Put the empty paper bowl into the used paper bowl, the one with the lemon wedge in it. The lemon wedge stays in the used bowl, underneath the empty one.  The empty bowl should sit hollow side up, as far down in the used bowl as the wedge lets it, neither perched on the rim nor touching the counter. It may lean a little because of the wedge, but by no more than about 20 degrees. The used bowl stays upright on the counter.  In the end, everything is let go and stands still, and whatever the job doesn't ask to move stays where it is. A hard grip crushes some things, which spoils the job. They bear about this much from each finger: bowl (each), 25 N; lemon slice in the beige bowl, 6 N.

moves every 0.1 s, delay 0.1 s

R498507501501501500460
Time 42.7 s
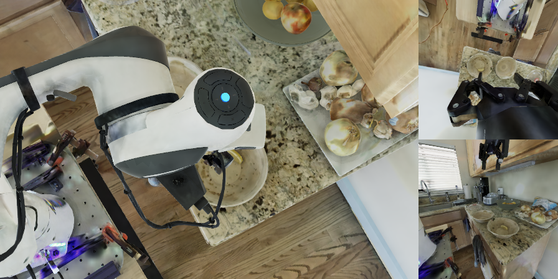C577 R486713298486599508431484571088e382641253

R495515502502503501460
R490532505505508502460
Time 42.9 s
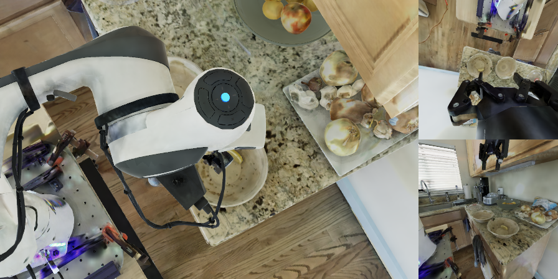C577 R485713298486599508431484571081e382641253

R486548508509512502467
R482558509513517502477
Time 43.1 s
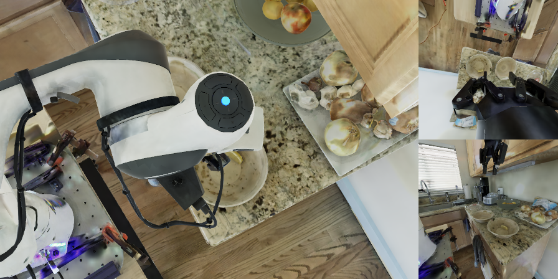C577 R485718299484598510433482572059e382641253

R479561509515520503488
R477557509516523503500
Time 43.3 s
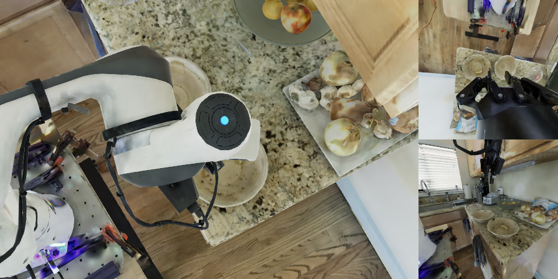C577 R483727300483597516439477576043e382641253

R477553510516524502500
R479549511517524502500
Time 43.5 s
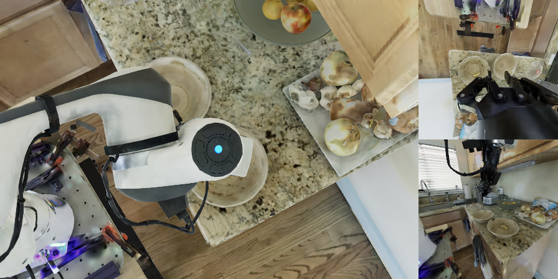C577 R480736301482595525448470580042e381641252

R479548512517524502500
R480547512517524502500
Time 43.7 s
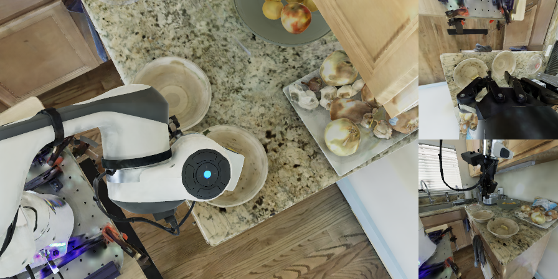C577 R478744303484593534458463582042e379642251

R481547513516524503500
R482548515516523503500
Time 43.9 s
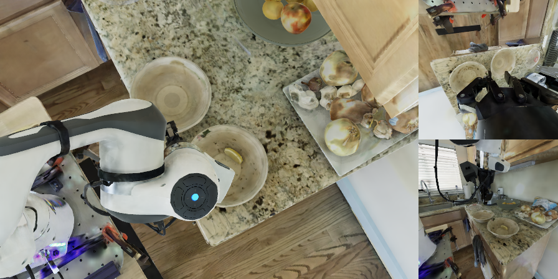C577 R476752304486589542468455584042e379642250

R484550517516522502500
R485555520515521502500
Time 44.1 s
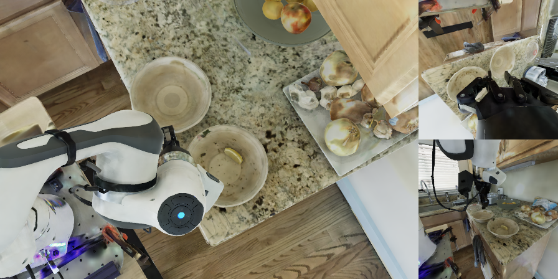C577 R473759307490585551480448583042e380642249

R487560521514520502500
R490558520510515502500
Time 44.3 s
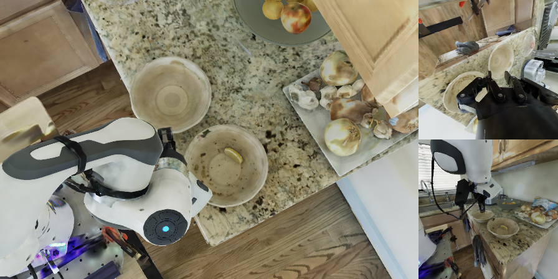C577 R471766310495580560490440579042e384642247

R493554517505511502500
R499542511501506501500
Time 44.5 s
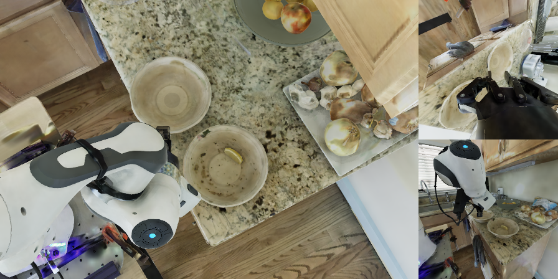C577 R468774315498575566498434575042e391641248

R503531507498503500500
R508518502498501499500
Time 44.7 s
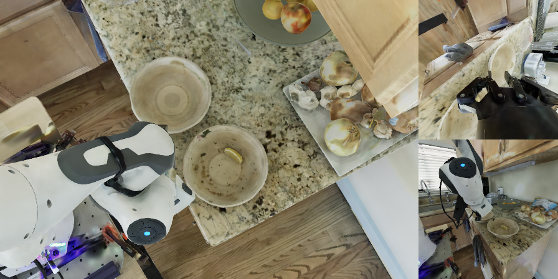C577 R466780317499574567501433574042e398641252

R510509499
R509503498
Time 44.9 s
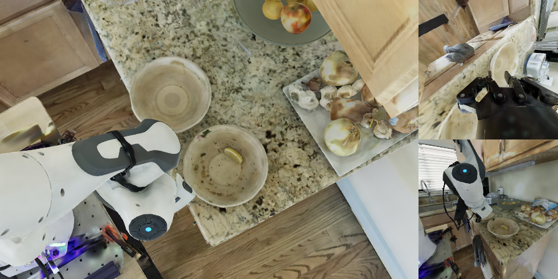C577 R467783318499575566501434575042e402640256

R506500498
R504499499
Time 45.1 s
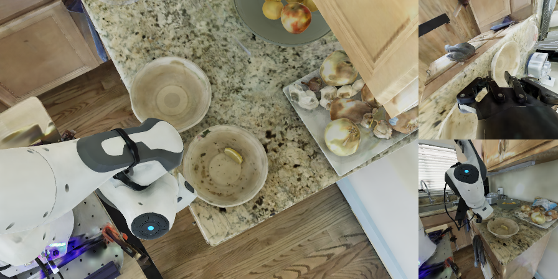C577 R468784317499576565501435576042e403640258

R503499500
hold
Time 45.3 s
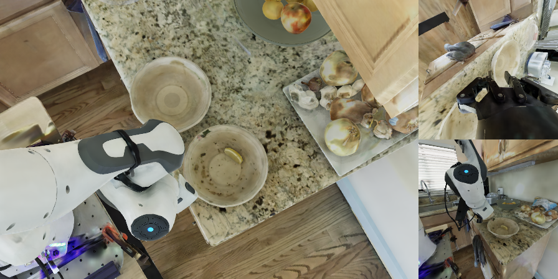C577 R468784317500575566501434575042e403640258

hold
hold
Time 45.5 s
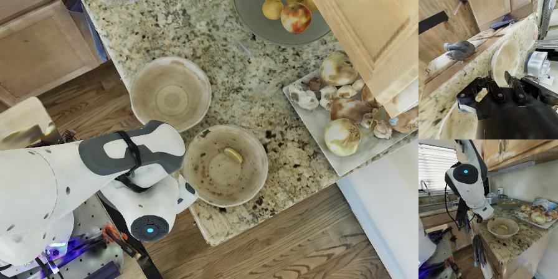C577 R469784317500575566501434575042e403640257

hold
hold
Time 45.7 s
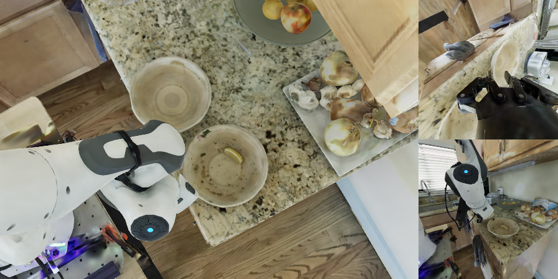C577 R469784317500575566501434575042e403640257

hold
R499506503
R499511507
R498522514
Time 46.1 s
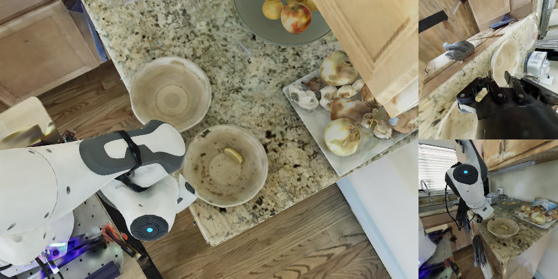C577 R469784318501575566501434575042e403640258

R499532520498499500500
R500539523
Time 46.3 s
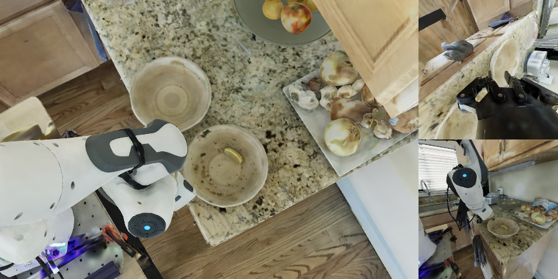C577 R468786320502574567501433574042e406640262

R501543524497498501500
R502540521497498501485
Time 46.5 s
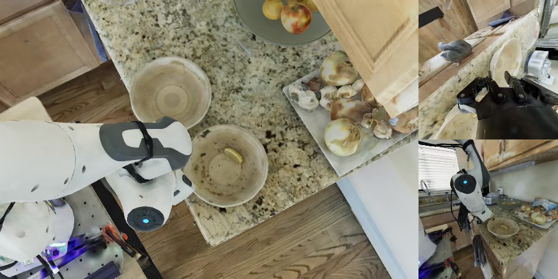C577 R468790324503574567501433574042e410641270

R502537518497498501485
R501529513498498501487
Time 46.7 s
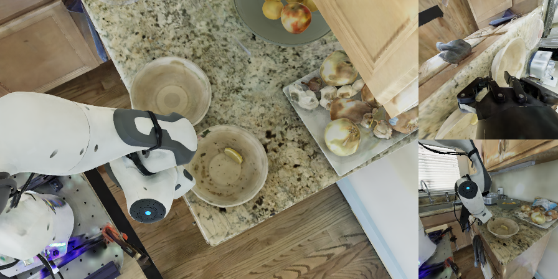C577 R468795327503574567501433574035e414643279

R500522510
R499513506
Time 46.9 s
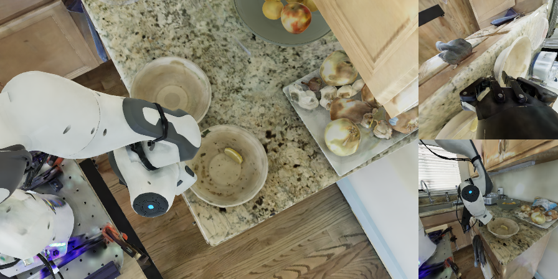C577 R469799329502575566501434575027e416645286

R499507504
R498503504500500501485
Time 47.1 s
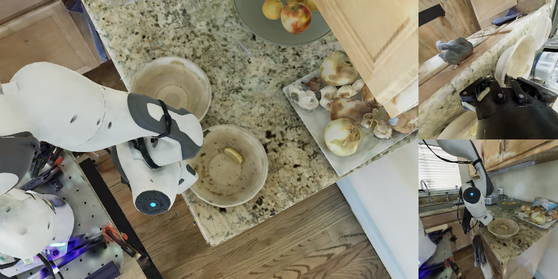C577 R469801329502576565500435576027e417646290

R497501504501500501485
R496501504501500501487
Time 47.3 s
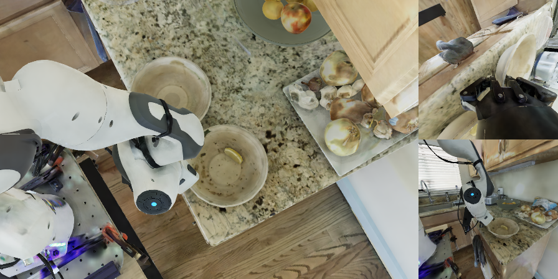C577 R469801329502576565500435576020e418647290

R495501503
R495501502
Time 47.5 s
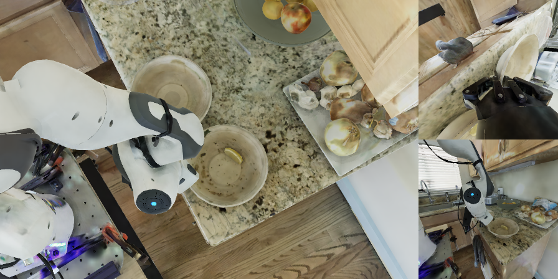C577 R469801330502576565500435576012e418647290

R496501501
R497500500
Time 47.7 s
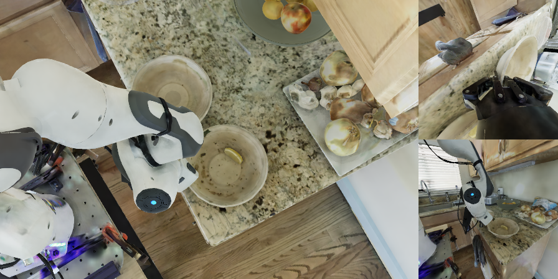C577 R469802330502576565500435576012e418647291

R499500499
hold
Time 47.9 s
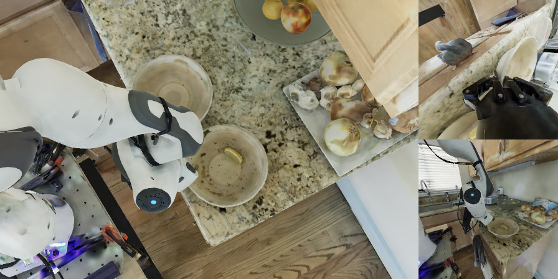C577 R468802331501576565500435576012e418647291

hold
hold
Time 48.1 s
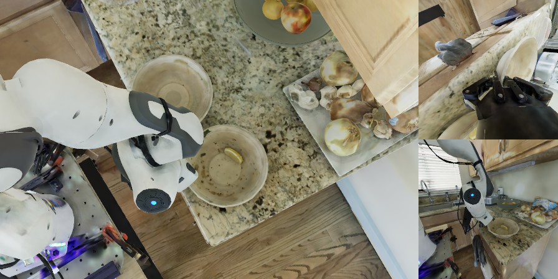C577 R469802330501576565501434576012e418647291

R499494499
R499488500
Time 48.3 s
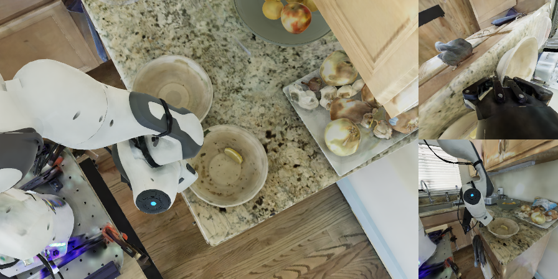C577 R469802330501575566501434575012e418647290

R500471499
R501456497
R504440493
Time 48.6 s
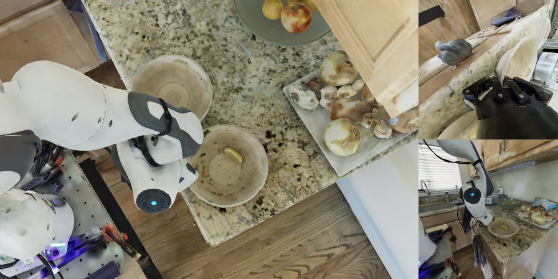C577 R468800330501576565500435576012e417646288

R507429490
R507436489502502499500
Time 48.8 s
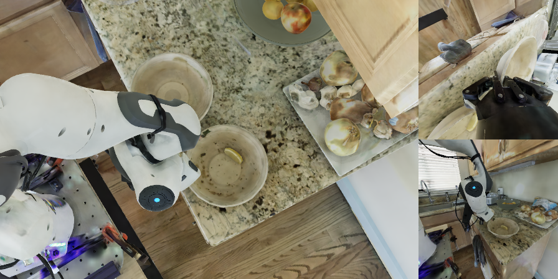C577 R469794329499577564500436577012e413643280

R506446489503503499500
R502465492503502499500
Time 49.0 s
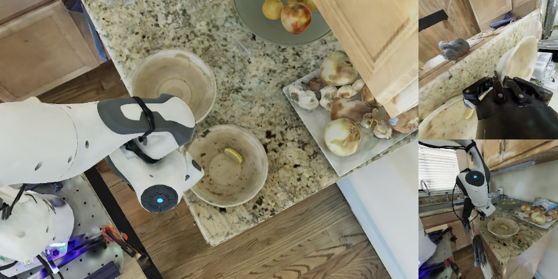C577 R471786328499577564500436577012e408641269

R499480494
R498491496
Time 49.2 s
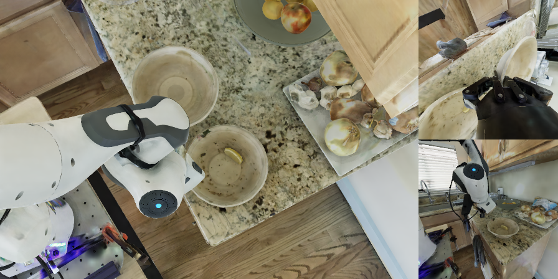C577 R472780327500575566500434575012e405640262

R498496496
R500497496
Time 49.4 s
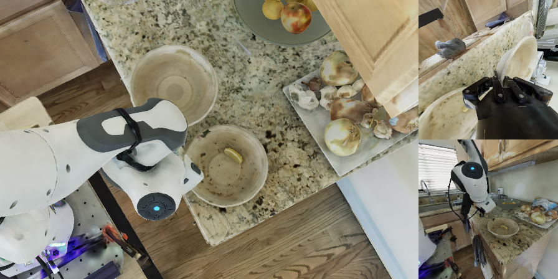C577 R471780327500574567500433574012e403640260

R501497497
R501496498
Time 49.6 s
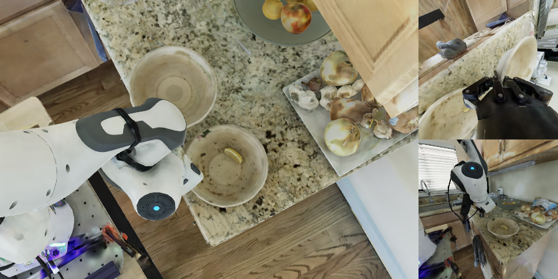C577 R471780327500575566500434575012e403640260

R500496500
R499497501
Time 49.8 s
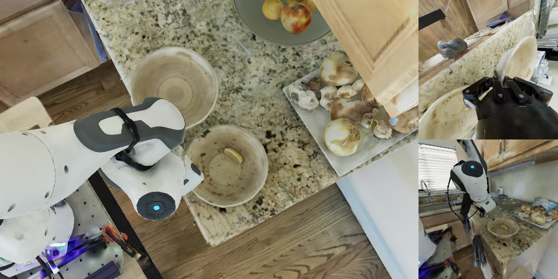C577 R472779326500576565501435576012e403640259

R499498501
hold
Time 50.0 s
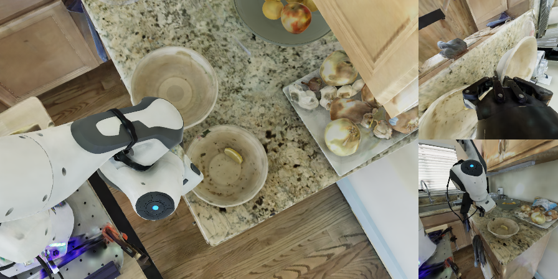C577 R471779326501575566501434575012e402640258

hold
hold
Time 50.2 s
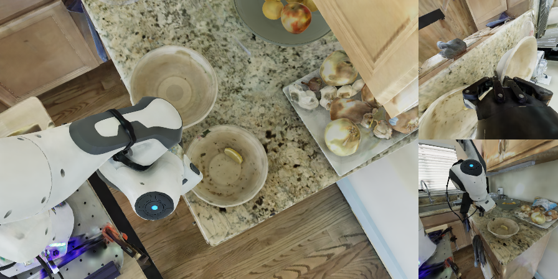C577 R471778326501575566501434575012e402640257

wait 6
R504499495
R508497491
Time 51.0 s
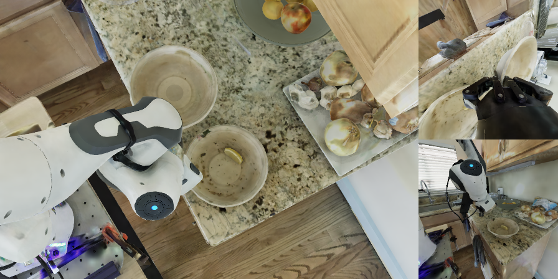C577 R471778326501575566501434575012e402640257

R518492478
R527486469
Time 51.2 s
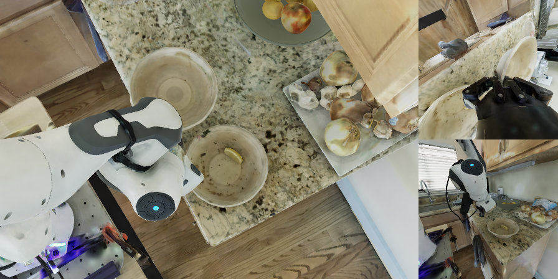C577 R472779325500576565500435576012e402640257

R537482457500501500500
R541480451500500500500
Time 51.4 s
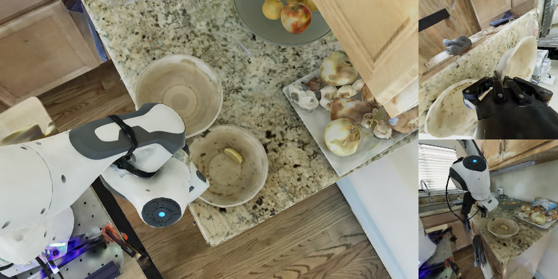C577 R476778319501578563500437578012e402640256

R544482446497498501500
R545485444494496502500
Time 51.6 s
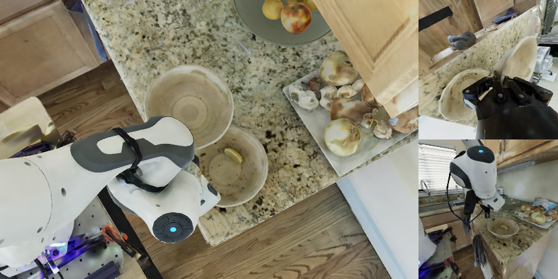C577 R482775312502579562499438579012e401640255

R545493444491495502500
R544500444488494503500
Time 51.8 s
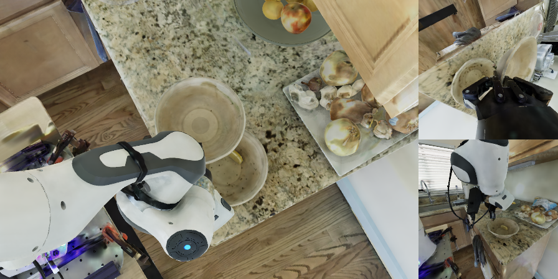C577 R489772303502580560497440580012e401640255

R539508451488494504500
R534512457490495505500
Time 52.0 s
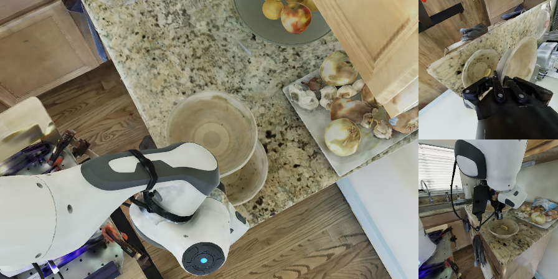C577 R496771295502583555495445583012e404640257

R525514468493496505500
R517515476495496504500
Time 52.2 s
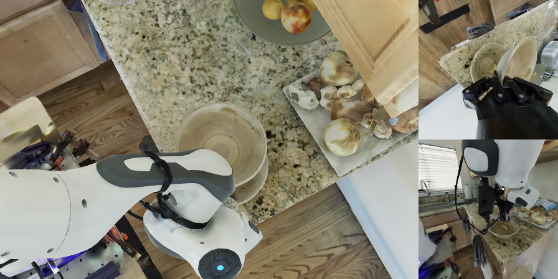C577 R501772289501586551495449586012e408641261

R509512486497495503500
R505507494499496502500
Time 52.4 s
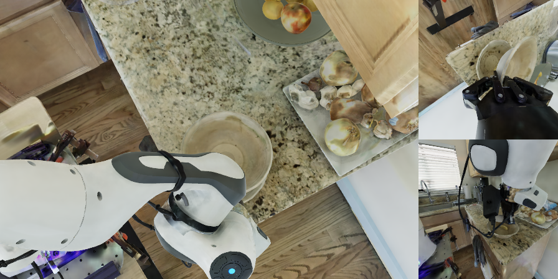C577 R504774285500588548496452588012e412641265

R502503498501496502500
R501501501502497501500
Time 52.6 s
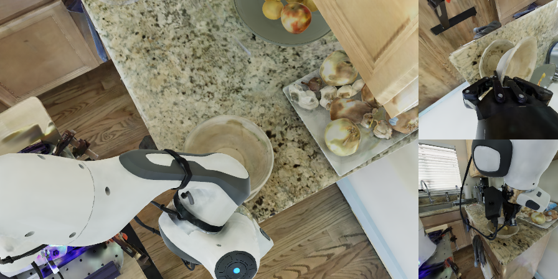C577 R504775284499589546496454589012e413642266

R500500501503497501500
R500500501503497501500
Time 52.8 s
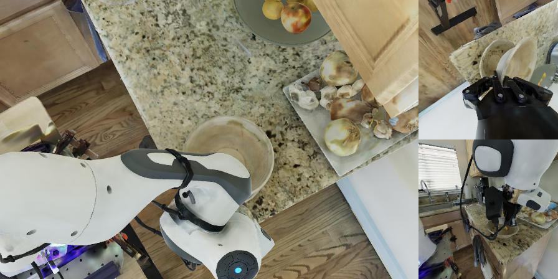C577 R505775284498589546495454589012e414642267

R501500501502498501500
R502500501
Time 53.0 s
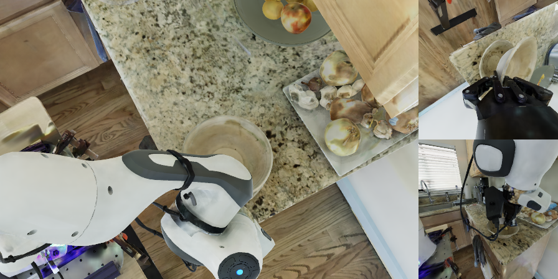C577 R504775283497588547494453588012e414642267

R502501503
R501501503
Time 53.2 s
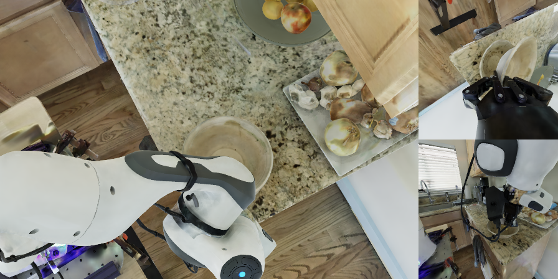C577 R504775283496588548494452588012e415642268

R500501503
hold
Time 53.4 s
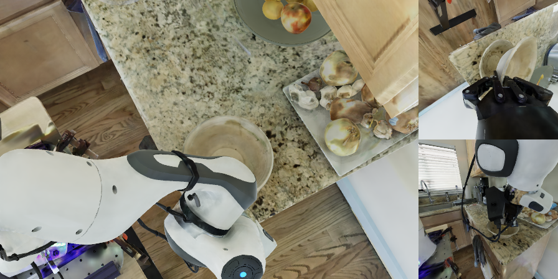C577 R505775284496588548494452588012e415642268

hold
hold
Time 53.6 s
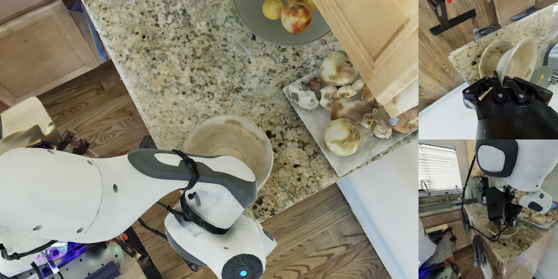C577 R505775284496588548494452587012e416642268

hold
hold
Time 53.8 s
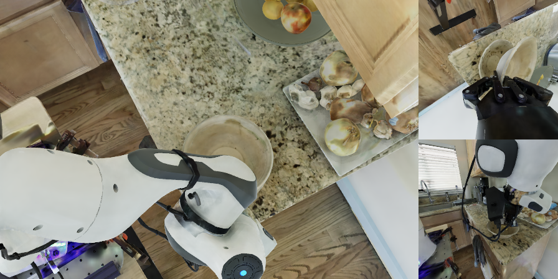C577 R505775284496588548494452587012e416642268

R500505501501499500500
R501511502
R500521502501498500500
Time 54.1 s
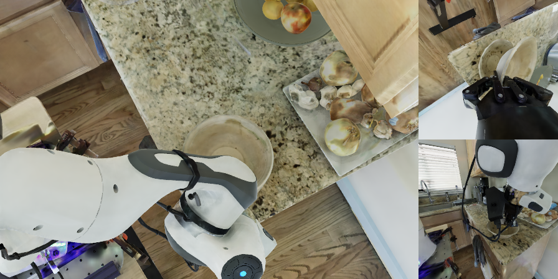C577 R505775284496587549494451587012e416643269

R500527500
R500529499500497501500
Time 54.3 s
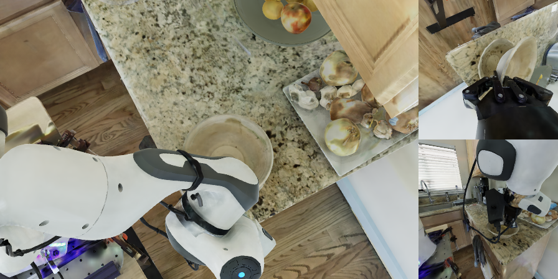C577 R505777285497587550493450586012e418643270

R501523498499497502500
R502519498499497501500
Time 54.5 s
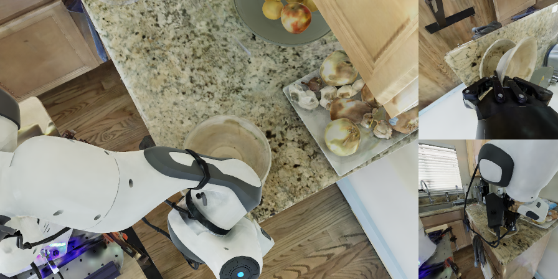C577 R504781285496586550492450586012e421644273

R503515499
R502513499
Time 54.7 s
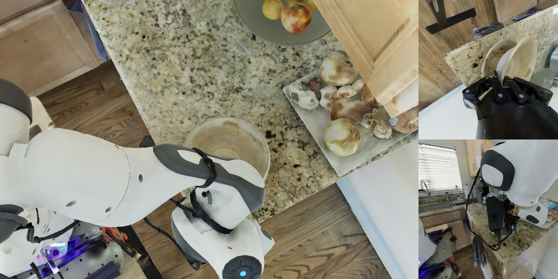C577 R504784285495587549492450586012e424646276

R501512499
R501510499
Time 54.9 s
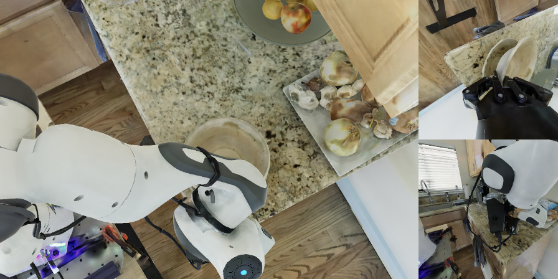C577 R505786285495587549491450586012e425647277

R501510499
R501510499
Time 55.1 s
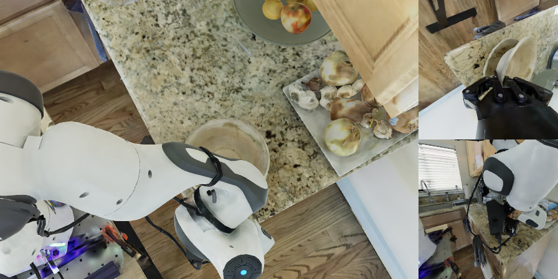C577 R505788285495587549491450586012e426647278

R501508499
R501505499
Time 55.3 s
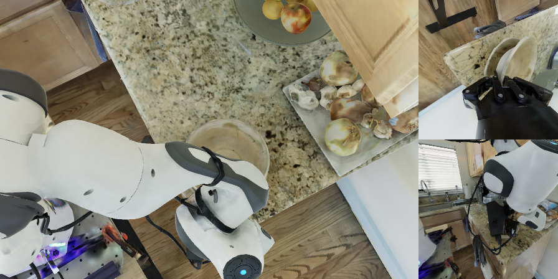C577 R505789285495587549491450586012e427648279

R501503499
hold
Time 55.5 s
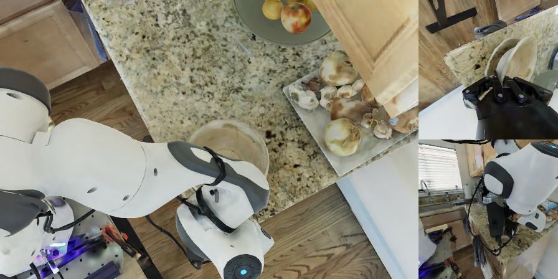C577 R505790285495587549491451586012e428648279

hold
hold
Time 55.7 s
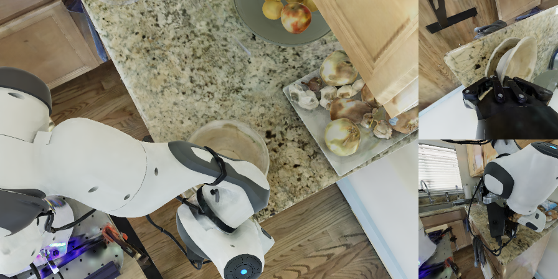C577 R505790285495587549491451586012e428648279

hold
hold
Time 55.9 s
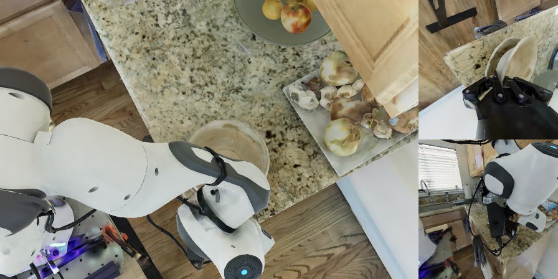C577 R505790285495587549491450586012e428648280

R500500500500500501508
R500500500500500501508
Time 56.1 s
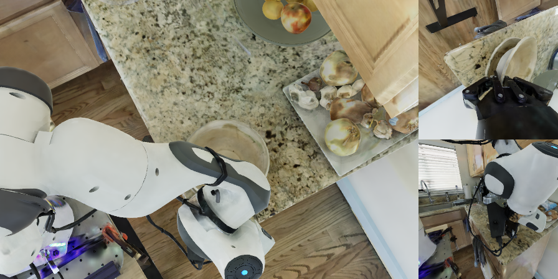C577 R505790285494587549491450586013e428649280

R500500500500500500506
hold
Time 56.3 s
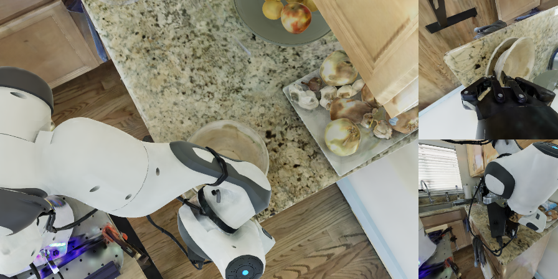C577 R505790285494587549491450586020e429649280

hold
hold
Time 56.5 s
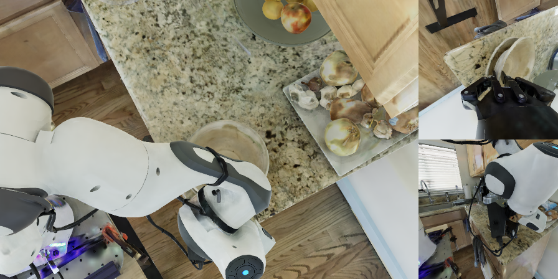C577 R505790285494587549491450586020e429649280

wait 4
R499496498
R499493497
R500486492
R500478487
R500467478
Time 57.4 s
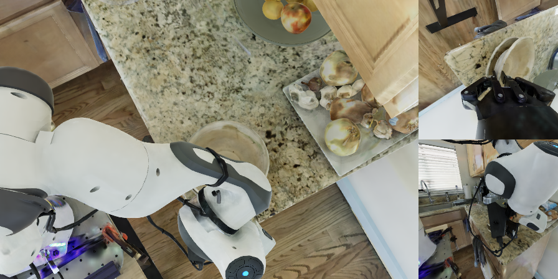C577 R505789284495587549491451586020e428648279

R499458473
R498447469
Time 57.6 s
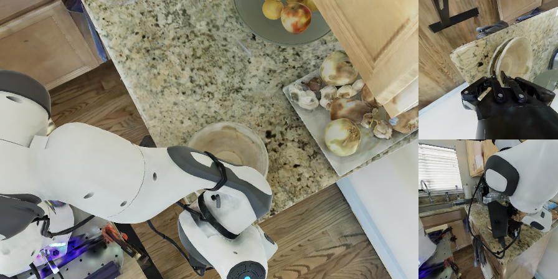C577 R506786281495587548490451587020e427647277

R498439467
R497437472501502501540
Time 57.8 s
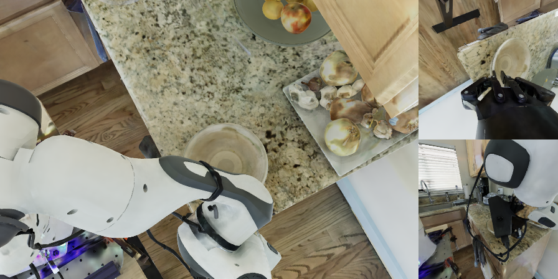C577 R507780275494587548489452587020e424646273

R496438477501502501540
R495449486501502501540
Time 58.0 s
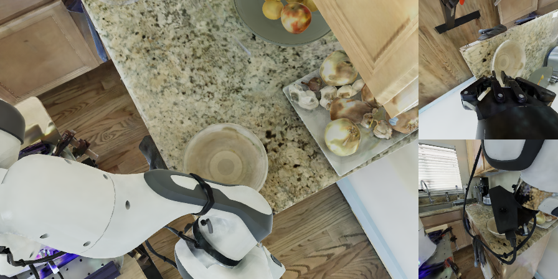C577 R507772270495587548490451587027e419643268

R494461492501501502540
R494476497500501502540
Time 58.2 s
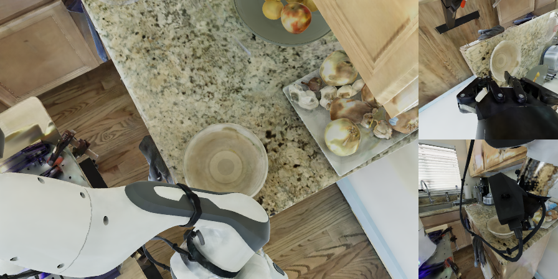C577 R508764268496587549490450586046e414642263

R494488498499500502537
R494494499498500503527
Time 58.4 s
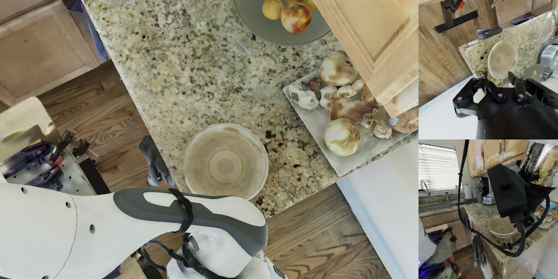C577 R508761268496586550490449586066e411641261

R494497499498500503517
R495497499498500503507
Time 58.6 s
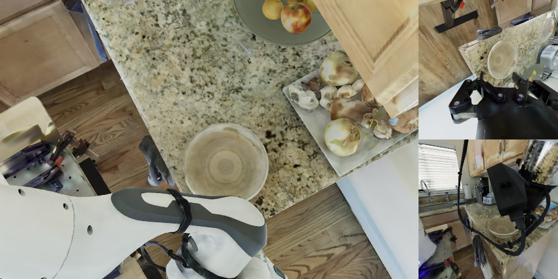C577 R507761268496586550490450586085e411641261

R495497499
R497496499
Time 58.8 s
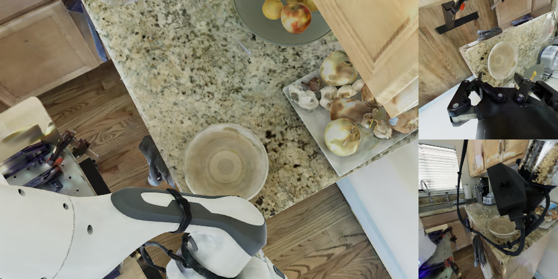C577 R507761267495587550490450586088e411641261

R498496501
R499497501
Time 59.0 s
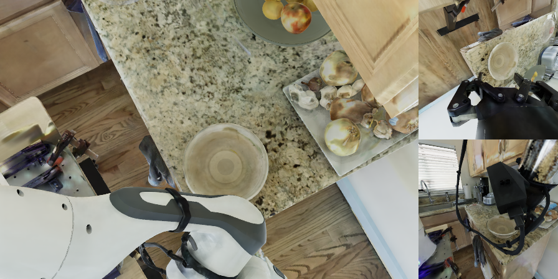C577 R506760267494587549491451587088e410641261

hold
hold
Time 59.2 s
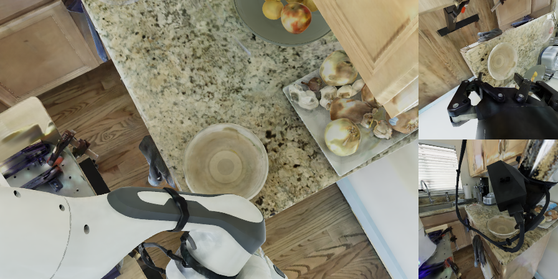C577 R506760267494587549491451587088e410641260

hold
hold
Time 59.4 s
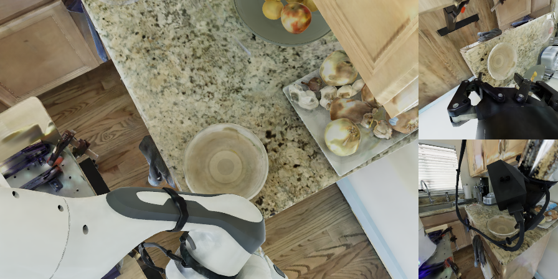C577 R506759267494587549491451587088e409641260

hold
hold
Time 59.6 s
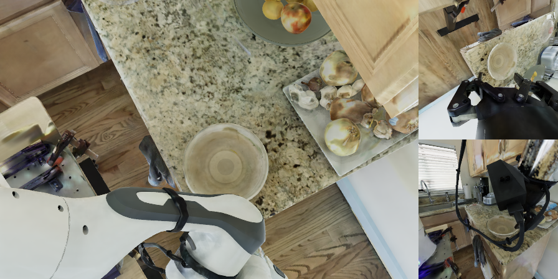C577 R506759267494587549491451587088e409641260

hold
hold
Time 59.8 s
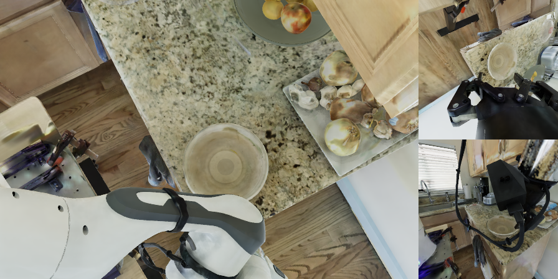C577 R506759267494587549491451587088e409641260

hold
hold
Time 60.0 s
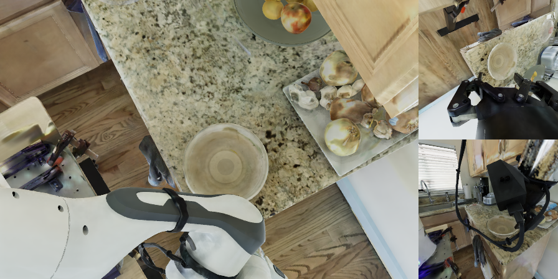C577 R506759267494587549491451587088e409641260

hold
hold
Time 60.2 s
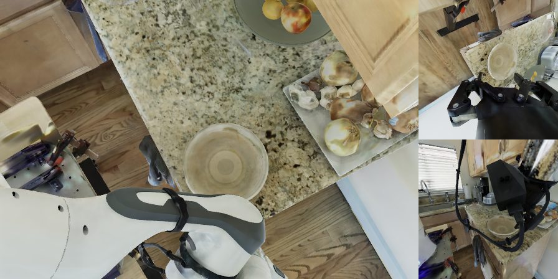C577 R506760267494587549491451587088e409641260

hold
hold
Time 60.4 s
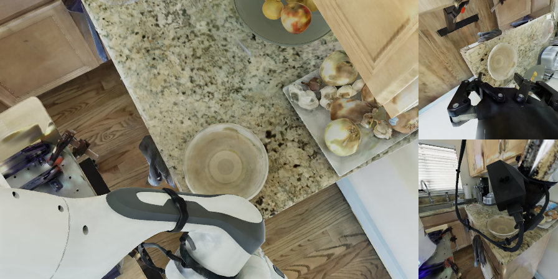C577 R506760267494587549491451587088e409641260

hold
hold
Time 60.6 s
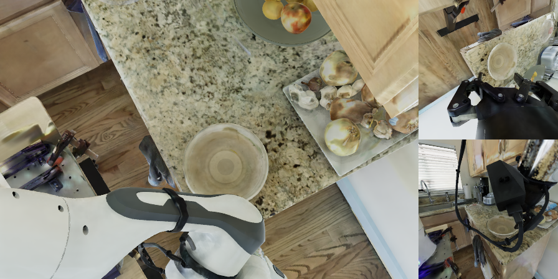C577 R506760267494587549491451587088e409641260

done
